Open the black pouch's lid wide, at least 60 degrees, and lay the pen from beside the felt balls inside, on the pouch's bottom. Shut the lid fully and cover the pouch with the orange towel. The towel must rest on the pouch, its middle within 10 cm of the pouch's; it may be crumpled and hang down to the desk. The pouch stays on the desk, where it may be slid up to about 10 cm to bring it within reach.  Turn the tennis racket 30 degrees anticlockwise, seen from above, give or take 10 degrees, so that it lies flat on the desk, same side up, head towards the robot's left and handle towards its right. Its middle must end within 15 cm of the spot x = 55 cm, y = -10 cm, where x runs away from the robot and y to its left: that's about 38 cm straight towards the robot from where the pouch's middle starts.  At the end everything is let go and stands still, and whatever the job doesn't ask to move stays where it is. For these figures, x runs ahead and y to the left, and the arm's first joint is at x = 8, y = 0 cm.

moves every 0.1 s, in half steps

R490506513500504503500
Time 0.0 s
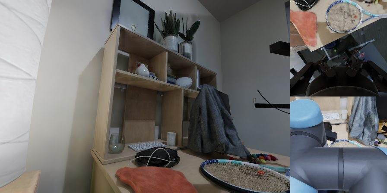C492 R610487318500600500598500519085

R480514523501508506500
R456530555503520510500
R434548581504530515500
R412564607506542522500
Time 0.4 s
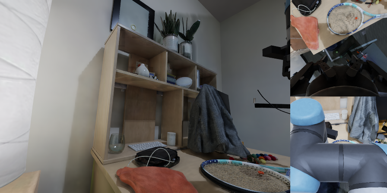C492 R606489324497600502599503512085

R396576625506550525500
R387584637507554528500
R382588644507556530500
R379592647507558530500
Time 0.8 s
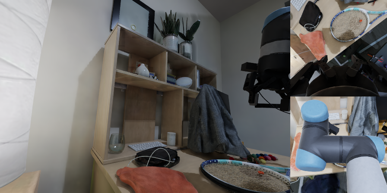C492 R592498341486599507599514491085

R378594649506558532500
R378594649506558532500
R375592649506558532500
R375592649507558530500
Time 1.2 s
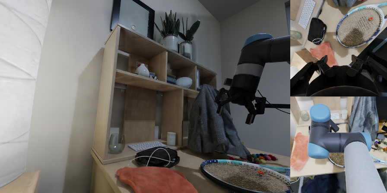C492 R578509359476596515591528469085

R375590649507558530500
R375592649507554530500
R377594647507552528500
R376600645506546525500
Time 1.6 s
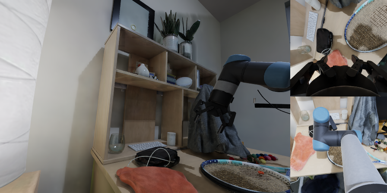C492 R563519377469592525577540450085

R377606640506542522500
R377614633504532518500
R378620629504526515500
R387618613502518511500
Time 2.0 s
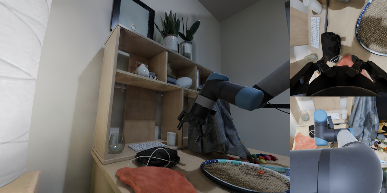C492 R548532394466588532565547441085

R398612599501512506500
R419592577500506503500
R439574557
R461552536
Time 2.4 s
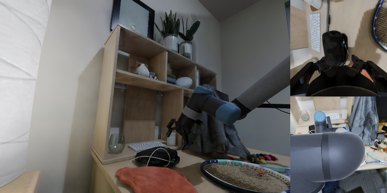C492 R537543404465587534562548439085

R477534520
R487520510
R495512504
R497508500
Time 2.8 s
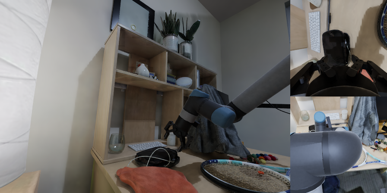C492 R535545406465587534562548439085

R498506499
R500504497
hold
hold
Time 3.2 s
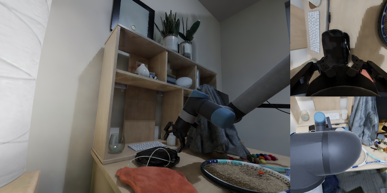C492 R535546406465588533562548438085

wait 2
R496506515500504500500
R492514531500506500500
R485530544500508500500
R480546550500508500500
R481552546500506500500
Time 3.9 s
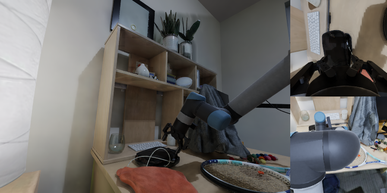C492 R533549410466588534561548437085

R481556538
R483552530
R485548524
R487544520
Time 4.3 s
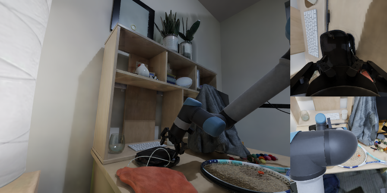C492 R531556414467588535560548436085

R488542516
R490526513508500509500
R493510510517500518500
R495490506523500522500
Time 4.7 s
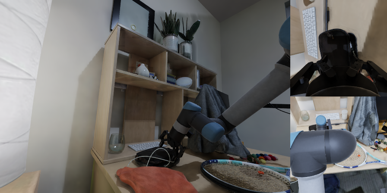C492 R530559415464586537558552437085

R496476505528500526500
R499464504526500525500
R498454506526500525500
R496444509522500521500
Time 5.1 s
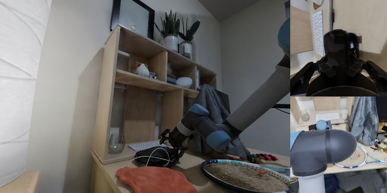C492 R529556416456577546552564444085

R493434512517500518500
R486424519515500514500
R481418526512500511500
R473412532510500510500
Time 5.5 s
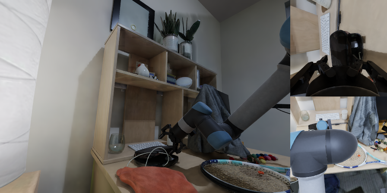C492 R528548418451571551548571448085

R466408539510500510500
R460408547510500510500
R453410552510500510500
R447414558508500509500
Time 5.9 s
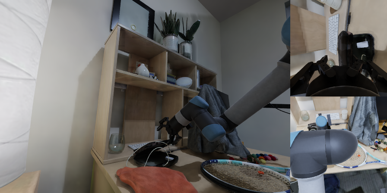C492 R523538423449567554545574451085

R441420561508500509500
R440434563506500505500
R440446563506500505500
R441458561
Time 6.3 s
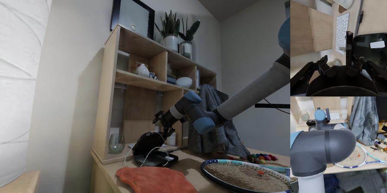C492 R516530430447564556543577453085

R444466561
R457476548
R469484534
R504494495
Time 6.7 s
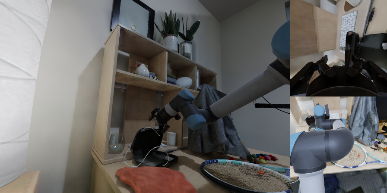C492 R511526436446563557543578454085

R536502462
R563508433497500498500
R581508413
R579504419
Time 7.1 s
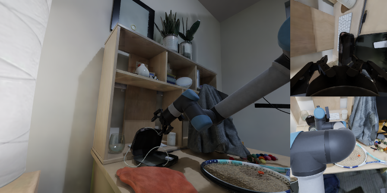C492 R517528430447564556543577453085

R569502429497500498500
R549498452
R530496470
R516494485
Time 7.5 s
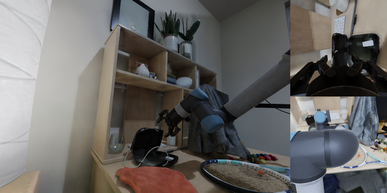C492 R523528423448565555544576452085

R510494493
R506494499
R502494501
R499496504
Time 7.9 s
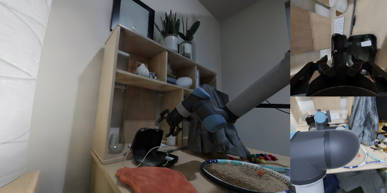C492 R524528422448565555544576452085

R498498503
R498500503
R498500503
hold
hold
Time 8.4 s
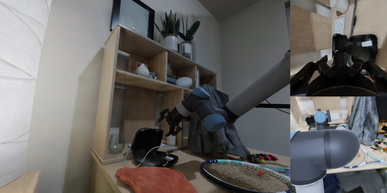C492 R524527422447564556544576453085

R499504502
R500506500
R500506500
R501506498
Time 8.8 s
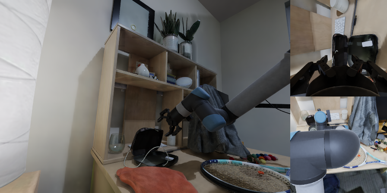C492 R524527422447565556544576453085

R501504498
hold
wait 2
R514500488502494494500
R528498479505490486500
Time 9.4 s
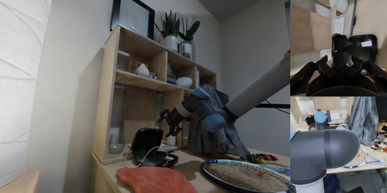C492 R524528422448565555545576453085

R565490454510476470500
R596484432515466454500
R633482417522454441500
R660482410525448434500
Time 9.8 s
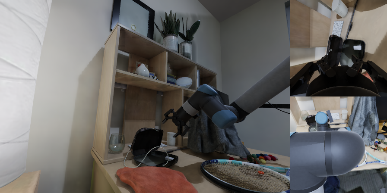C492 R535527415452571552562569463085

R683492417528444433491
R697500428529444434491
R705514447530446440482
R710524463531450446482
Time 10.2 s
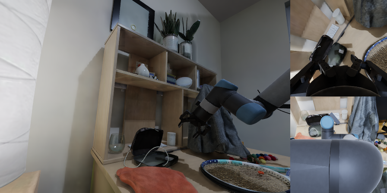C492 R558528406461577551585552488078

R712530477532452451478
R714536486531454456482
R712538492530454457478
R712538494531454458481
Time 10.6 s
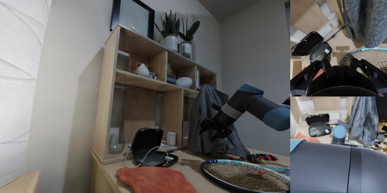C492 R583533405466578553593534511060

R711540496530454460478
R712540497530454460482
R711540499529458462478
R712542502526460465482
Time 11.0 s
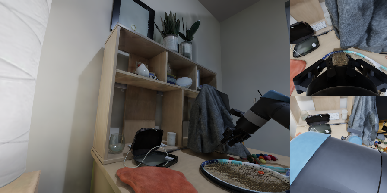C492 R609539404468577556594516531041

R711542506523468470485
R710544510519472474489
R708548516515480484494
R707552521511486488500
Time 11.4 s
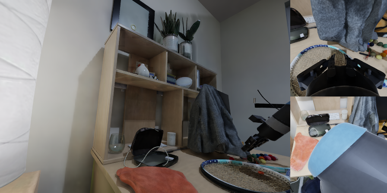C492 R635545406470576558590503543028

R690550523508492493500
R676546522505496496500
R638536519
R609528515
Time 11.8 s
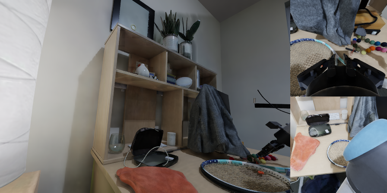C492 R656550408470575559589500545028

R570518510
R542510507
R524504505
R512500504
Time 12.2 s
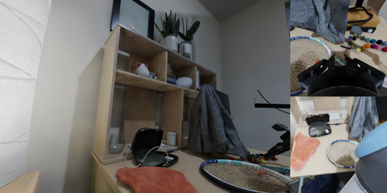C492 R662552409470575559589500545028

R505498504
R502498504
hold
hold
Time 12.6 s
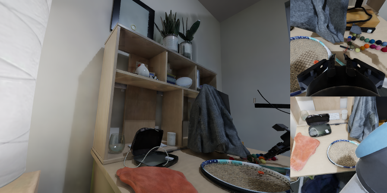C492 R663552410470575559589500546028

hold
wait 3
R500504510503486502500
R500506523507472508500
R504512548512444514500
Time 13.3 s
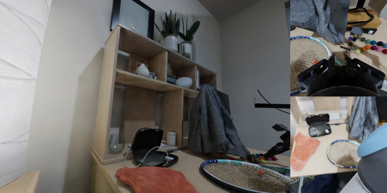C492 R663552411466574558586500550028

R507514568520420520500
R509518582524406525500
R510518590527398528500
R501524581518412519500
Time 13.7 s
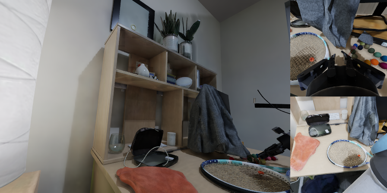C492 R663555420440566545562502578028

R494528571512430507500
R483536555502454494500
R474542541494472481500
R471542528493484480500
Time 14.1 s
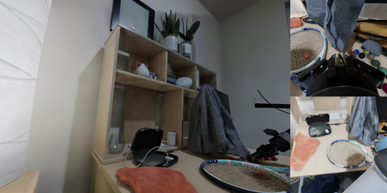C492 R661559427431565532542500591028

R472538521493492482500
R474532515495496486500
R475528514496500489500
R483520510498500493500
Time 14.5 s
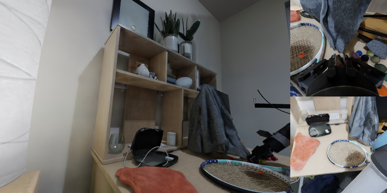C492 R658563429435570529540500592028

R488514506
R495508504
R498504503
R500502503500500500472
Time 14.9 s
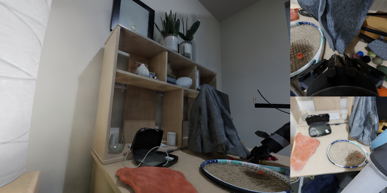C492 R657565430436571528540500592028

R502502501500500500472
R502502501500500500472
hold
R500500500500500500481
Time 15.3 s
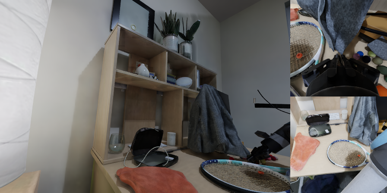C492 R657565430436571528540500592010

R500500500500500500490
R501500498500500500490
R501500498500500500490
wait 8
R492498487
R485498476
R476494459
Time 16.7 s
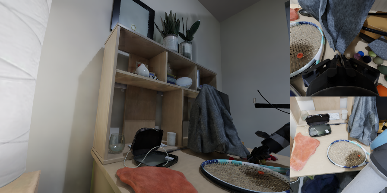C492 R656565429436571528540500592010

R467492448
R470476437500516500490
R475460434500530500490
R467434430500548500490
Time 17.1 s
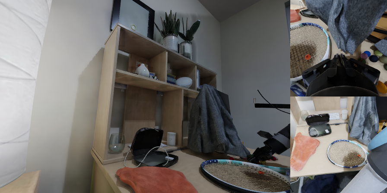C492 R653563422437571531545500589010

R457414430500560500490
R432410431500574500490
R409410431500582500490
R374424438502574501490
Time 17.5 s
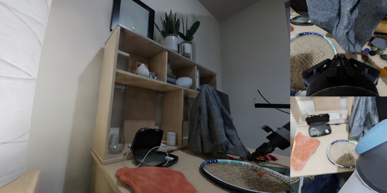C492 R646554414449572547568500573010

R345436443503562502490
R319450454503542502490
R303462462503524502490
R293472469503510502490
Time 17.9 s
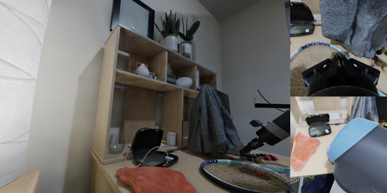C492 R626548408460572556581500558010

R286480474502500501490
R284484478502494501490
R283488479502492501490
R280488480502490501490
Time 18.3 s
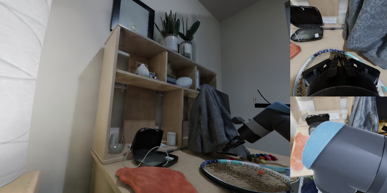C492 R601546405459572556581500559010

R280490480502490501490
R278490478502490501490
R278492478500488500490
R278492478500488500490
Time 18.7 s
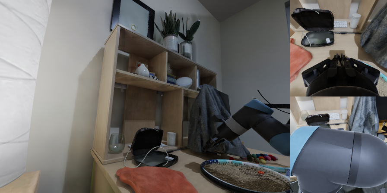C492 R575545403456571555578499563010

R278492478500488500490
R280498487499490502490
R281504495499490502490
R289520524499492502490
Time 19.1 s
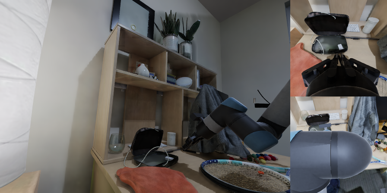C492 R549545401454571553575500566010

R298536548500494500490
R319550574
R337560590
R369564584
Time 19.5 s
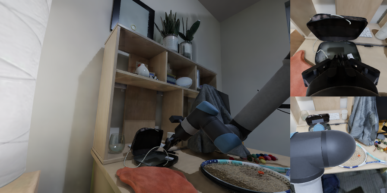C492 R527550409453572552574499568010

R396566575
R426566555
R448566536
R466558522
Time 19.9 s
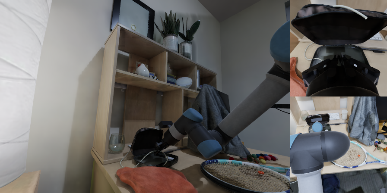C492 R517558417453572552573499568010

R479550512
R486534505
R492520501
R493510500499500502518
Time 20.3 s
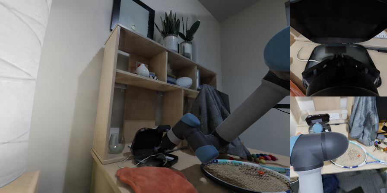C492 R516563418453572552573499568010

R494504498499500502518
R496500499500500503518
R496500499500500503518
R496498499500500503514
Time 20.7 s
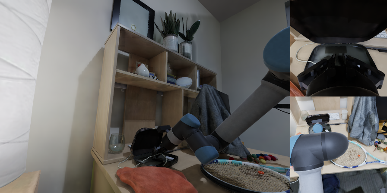C492 R515563418453572552574500568027

R496500499
hold
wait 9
R503482500
R503464500
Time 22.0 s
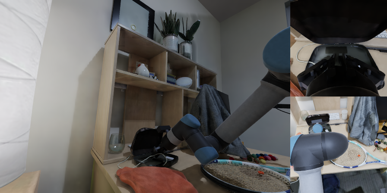C492 R515563418452571552574500568028

R517428488498500496500
R531398478495500494500
R548364469492500491500
R563340463488500489500
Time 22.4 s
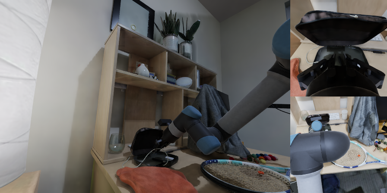C492 R517553416454573550573500568028

R557330481487500488500
R546326499487500488500
R520330537485498486500
R497336568485498486500
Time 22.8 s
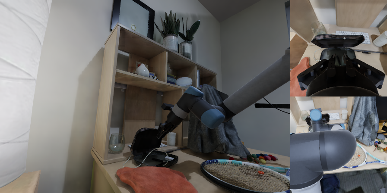C492 R522533415458578545573500568028

R471366598487500488500
R454394618488500489500
R439436631492500491500
R427472640493500492500
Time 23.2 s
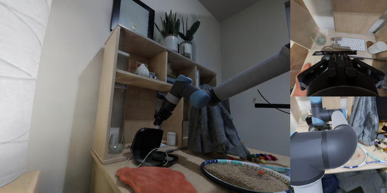C492 R517520428462583541573500568028

R433504625495500494500
R444526608496500495500
R466554572496500495500
R483578542
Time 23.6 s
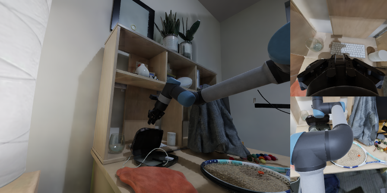C492 R510522441463584540573500568028

R506576512495500496500
R520570490494500495500
R547550460494500495500
R568536436493500492500
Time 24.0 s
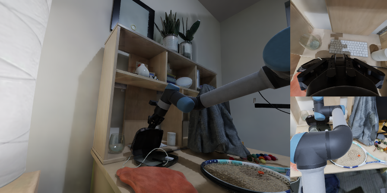C492 R511531441465586537573500568028

R584532418496500495500
R594534405
R591546409
R587558415498500499500
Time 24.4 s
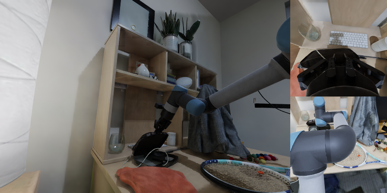C492 R521536430467587536573500568028

R577568425497500498500
R567576435
R555576447495500496500
R546576455
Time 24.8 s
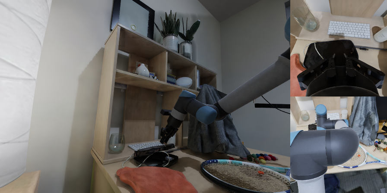C492 R529545422468588534573500568028

R534568468
R524558478
R516548489
R509542494
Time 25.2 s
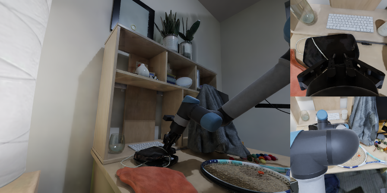C492 R532552419468589534573500568028

R507530498
R506522499
R504502498
R504486495
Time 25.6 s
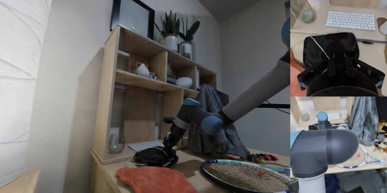C492 R533555418468589534573500568028

R499464484498500499500
R495444474498500496500
R489430462495500494509
R485422454493500492509
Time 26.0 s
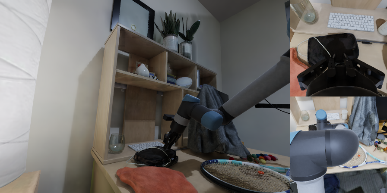C492 R532550416470589533573500568028

R487430458495500494511
R488438463494500495511
R491454476497502498505
R495468486
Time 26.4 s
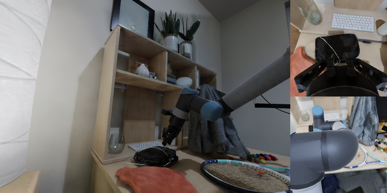C492 R530544411472591530573500569038

R498478493
R500484497
R500488500
R500490500
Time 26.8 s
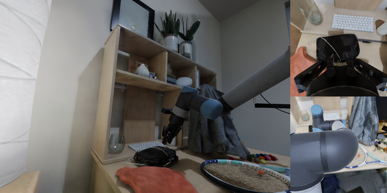C492 R530542410472591530573500568038

R500492500
R500494500
hold
hold
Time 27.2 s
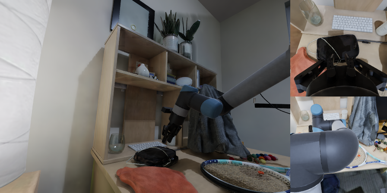C492 R530541411472591531573500568038

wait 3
R496502485
R492500471
R483494432
R475488401
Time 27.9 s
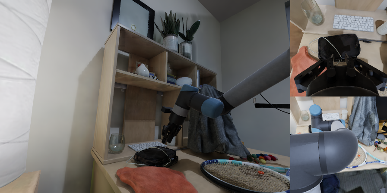C492 R529541407472591530573500568038

R465486364495504496500
R460488337492508494500
R456494319483518490500
R456502309475526484500
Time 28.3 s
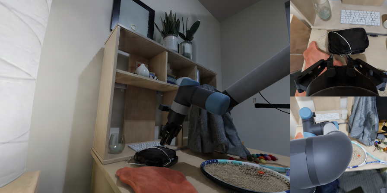C492 R524539389475593528576501565038

R456514306464538478506
R457524305456546472506
R460528320453550470508
R464528338453550470508
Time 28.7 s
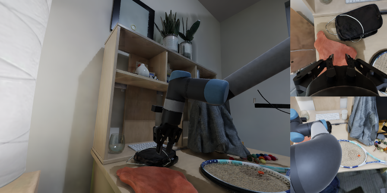C492 R519541366488598515586502551043

R472526371460542473506
R479522402468534479500
R487516435478522486500
R492512461486514492500
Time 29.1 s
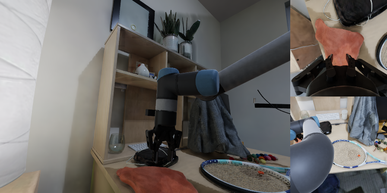C492 R516543353499600502593500537047

R496510479492506494500
R497508490495504496500
R498508496
R498506499
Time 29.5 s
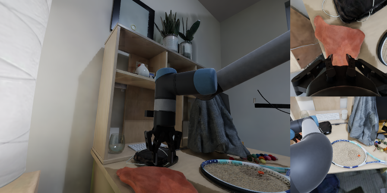C492 R516544351501600500594499535048

R498506499
R497504500
hold
hold
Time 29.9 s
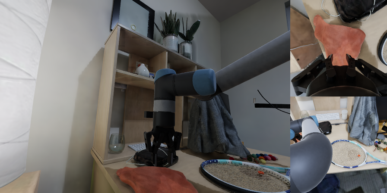C492 R516545351501600499594499535048

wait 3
R498512503
R495524506502498501500
R490542510
R488558513502496501500
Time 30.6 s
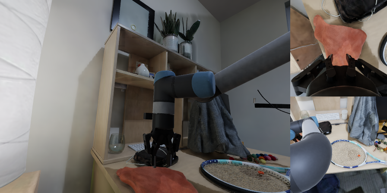C492 R515547352501600499594500535048

R490564513
R493566510
R497562508
R499560504
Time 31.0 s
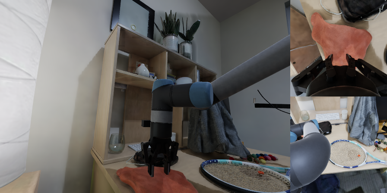C492 R514554353500600500593500536048

R500556503
R503552502
R504538501
R504526501
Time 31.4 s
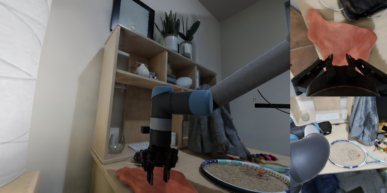C492 R513560353500600500593500536048

R504516501498500499460
R504510501498500499460
R504506501498500499460
R503504502
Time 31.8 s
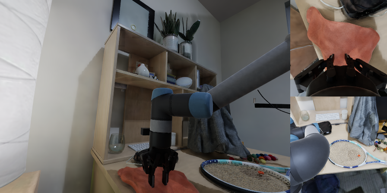C492 R513561353501600499593500536032

R503502502500500500461
R502502501500500500475
R500500500500500500488
R500500500500500500491
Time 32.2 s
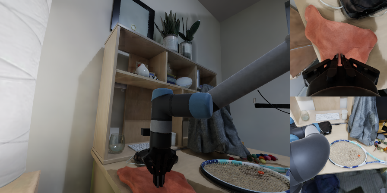C492 R514562353501600499593500536008

R500500500500500500491
R500500500500500500492
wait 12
R500484500
R500468500
R499432502
R495396506502502501493
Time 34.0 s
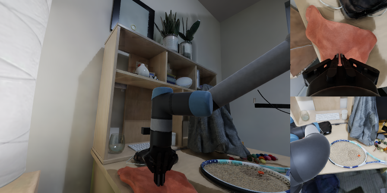C492 R514559353501600499593499536008

R490364520504510505493
R484344535505518506493
R475328559508532513493
R467320580510544517493
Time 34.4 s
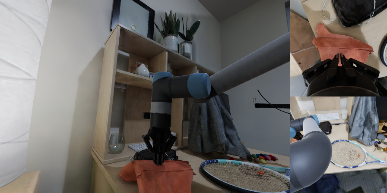C492 R513544356499600500595501530008

R461314596512554521493
R455310606513560522493
R455310614513562522493
R453310615515564524493
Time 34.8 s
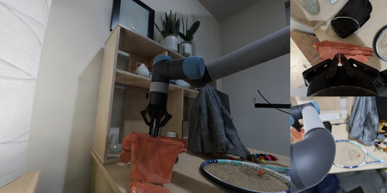C492 R508523369492600506599508507008

R465332619512564521493
R477356620511562518493
R500404623508560513493
R519446624506556509493
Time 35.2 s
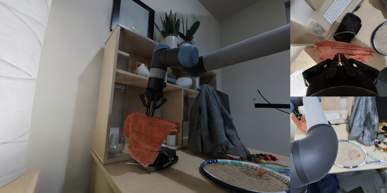C492 R505506383487598513597515482008

R543498625502552501493
R562540627500548497493
R576570625495544494493
R585590624494542491493
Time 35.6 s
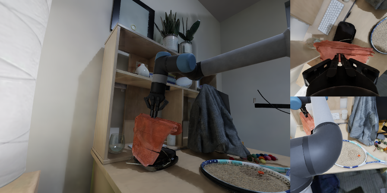C492 R511510398490598515592514463008

R589600622494540491493
R590604620493540490493
R586600612494536491493
R581594606493532492493
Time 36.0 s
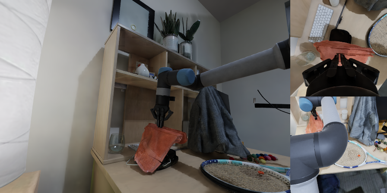C492 R522523412497599512585509448007

R568580589495524494493
R558570576496518495493
R546554562496512495493
R536544549498508496493
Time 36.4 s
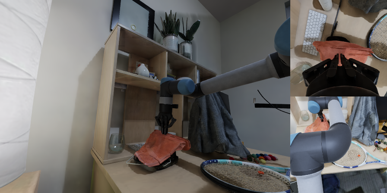C492 R529532421501599510581505441008

R524530535
R515516524
R508506513500500500528
R504500508500500500528
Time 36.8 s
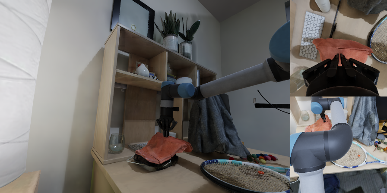C492 R532536424502600509580504440008

R501496506502500501528
R499494504502500501528
R498494503502500501522
R499494502502500501509
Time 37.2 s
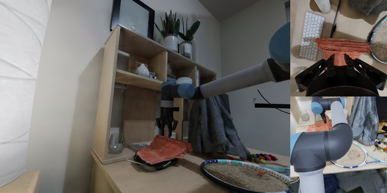C492 R532536425502600509580504440035

R497494500
R497496500
R498496499
hold
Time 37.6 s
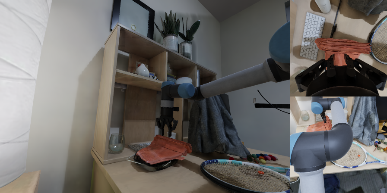C492 R532536425501600510580505440036

hold
hold
hold
hold
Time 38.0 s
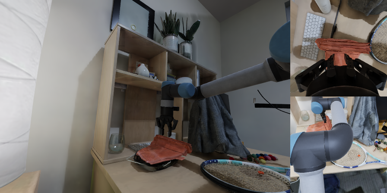C492 R532535425501599510580505440036

hold
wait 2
R501484498
R504468498
R517448490501496498500
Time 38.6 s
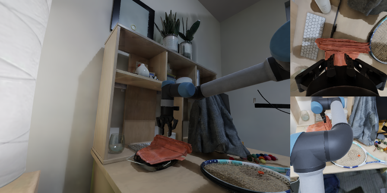C492 R532534424501600510580505440036

R530430483501490498500
R562440467504478498500
R593456453505468496500
R628478433509454494500
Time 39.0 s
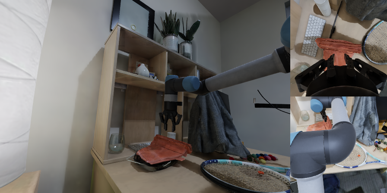C492 R538527421501599511584505446036

R655496421510444493500
R673506410513436492500
R683512403513432492500
R689516402513432492500
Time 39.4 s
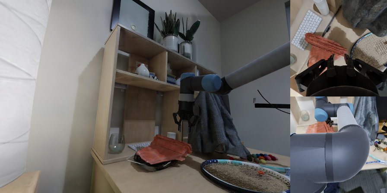C492 R557527410500599516595505469036

R692518402513432492500
R694522406513434492500
R696524410513438492500
R699530419512444494500
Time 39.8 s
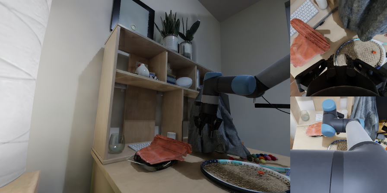C492 R580529399498598521600503497036

R701532426512452494500
R703538440511460496500
R706542450512466497500
R706546462511476498500
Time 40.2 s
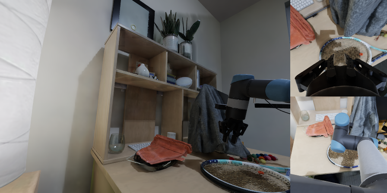C492 R604533391495597525599501515036

R707550471511482498500
R707554481510490500500
R707556488510494500500
R690552493510498500500
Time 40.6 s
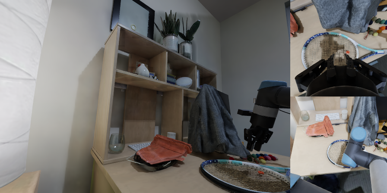C492 R629540389494595529598500520036

R675548494509498502500
R638538496507500500500
R608530496
R571520499
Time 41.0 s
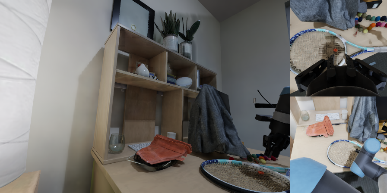C492 R647544388494594532598500521036

R543512500
R524508501
R513506500
R507504500
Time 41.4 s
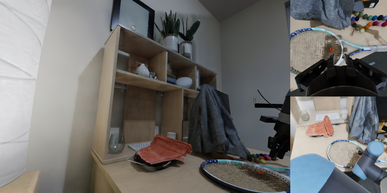C492 R651545388494594533598499520036

hold
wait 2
R496500499
R496500499
hold
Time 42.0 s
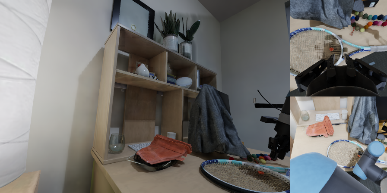C492 R651546388494594533598499521036

hold
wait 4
R503508512497500500500
R506518522496500499500
R510538543490500497500
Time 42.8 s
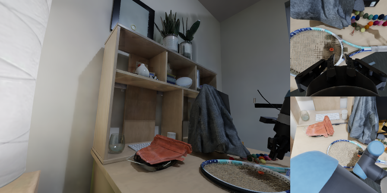C492 R651547389494595532598500520036

R514554558485500496500
R513562555485500496500
R512562547487500498500
R509560532491500498500
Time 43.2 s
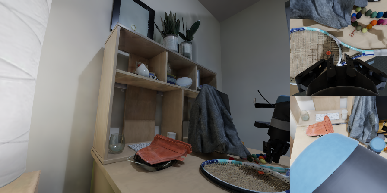C492 R653553395495596526598499520036

R506558519
R503552512
R502548507
R501534506
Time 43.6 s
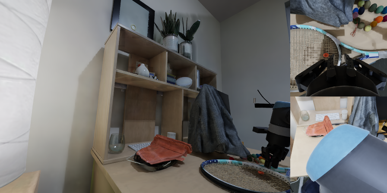C492 R653560397495597524598500520036

R500522503
R500512500
R500506500
R500504500500500500464
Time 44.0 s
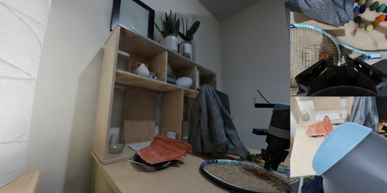C492 R653562398495597524598500520036

R500502500500500500464
R500502500500500500464
hold
R500500500500500500473
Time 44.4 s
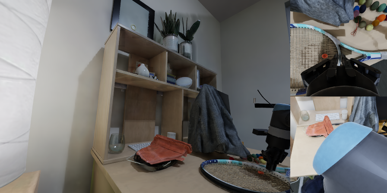C492 R653562398495597525598500520012

R500500500500500500487
R500500497500500500488
R500500497500500500488
R500500497500500500488
hold
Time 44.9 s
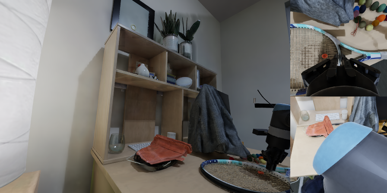C492 R653562398495597525598499520012

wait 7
R504494491
R507488480
R510486460500496500490
R511486446500494500490
R484484428500486500490
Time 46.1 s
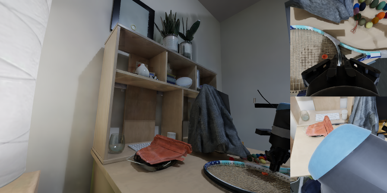C492 R654561393495597524598500521011

R457484418500480500490
R427484407502474501490
R405482401502468501490
R387484400502466501490
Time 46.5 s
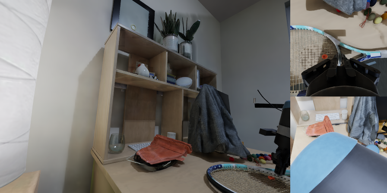C492 R647560382493597523595500531011

R376484402502464501490
R366486412503464500490
R359486419503464500490
R352490431503464500490
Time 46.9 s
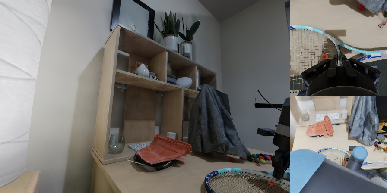C492 R631559371489597522590500544011

R347492440502466501490
R343494452502466501490
R340494460502466501490
R346496465500468500490
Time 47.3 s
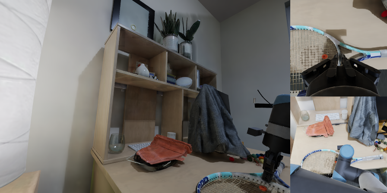C492 R613558364486597521582500557011

R353496469500470500490
R382502477500476500490
R409508484500482500490
R442516491500490500490
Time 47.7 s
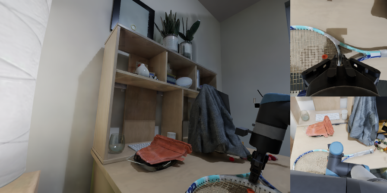C492 R598559361484597519576500565011

R465520496
R482516501
R490510503
R494504505
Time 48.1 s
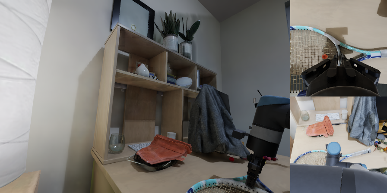C492 R595561360484597518575500567011

R496500505
R496498505
R498498503
hold
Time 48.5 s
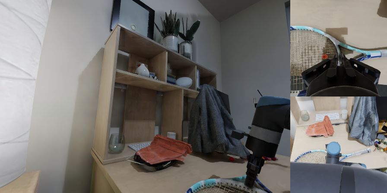C492 R595561361484597518575500567011

hold
hold
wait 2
R500498500500500500524
R500498500500500500524
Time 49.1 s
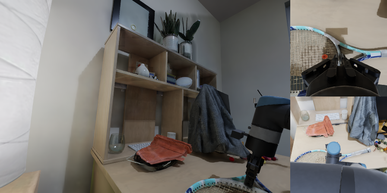C492 R594561361484597519575500567011

R500500500500500500524
R500500500500500500524
R500500500500500500520
R500500500500500500506
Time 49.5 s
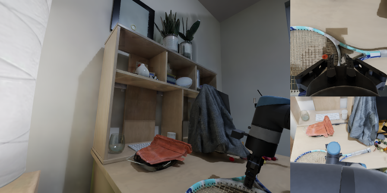C492 R594561361484597519575500567035

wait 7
R500486500
R500472500
R504442495
R506416489502500501500
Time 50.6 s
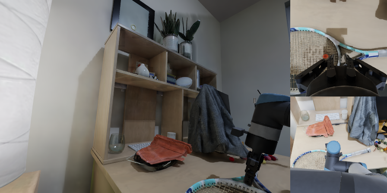C492 R594558361484597519575500567035

R512392467503500502500
R520376447506498505500
R524378435506498505500
R527386428506498505500
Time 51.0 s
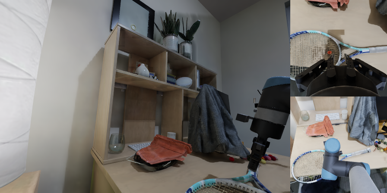C492 R596544356482596521574499567035

R523410437505500504500
R520432447
R514458465
R508478476
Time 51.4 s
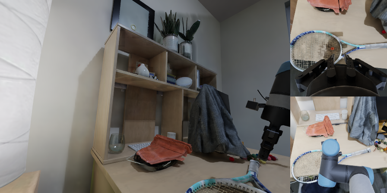C492 R599534350481595523575499567035

R505490486
R502498491
R502502494
R502502494
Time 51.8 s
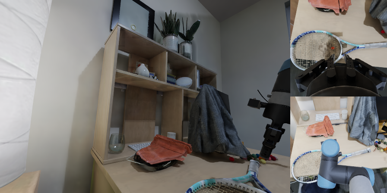C492 R599533349481595523575499567035

R501504496
R501502496
hold
hold
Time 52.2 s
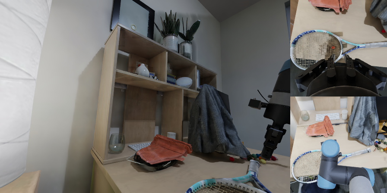C492 R599533348481596522575499567035

hold
hold
hold
hold
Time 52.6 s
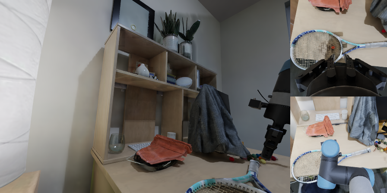C492 R599533348481596522575499567035

hold
hold
hold
hold
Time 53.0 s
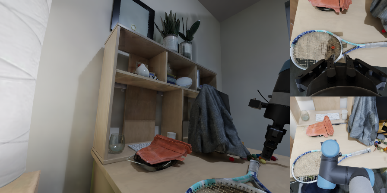C492 R599533348481596522575499567035

hold
hold
hold
hold
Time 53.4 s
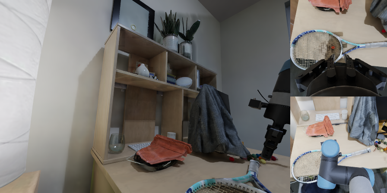C492 R599533348481596522575499567035

done
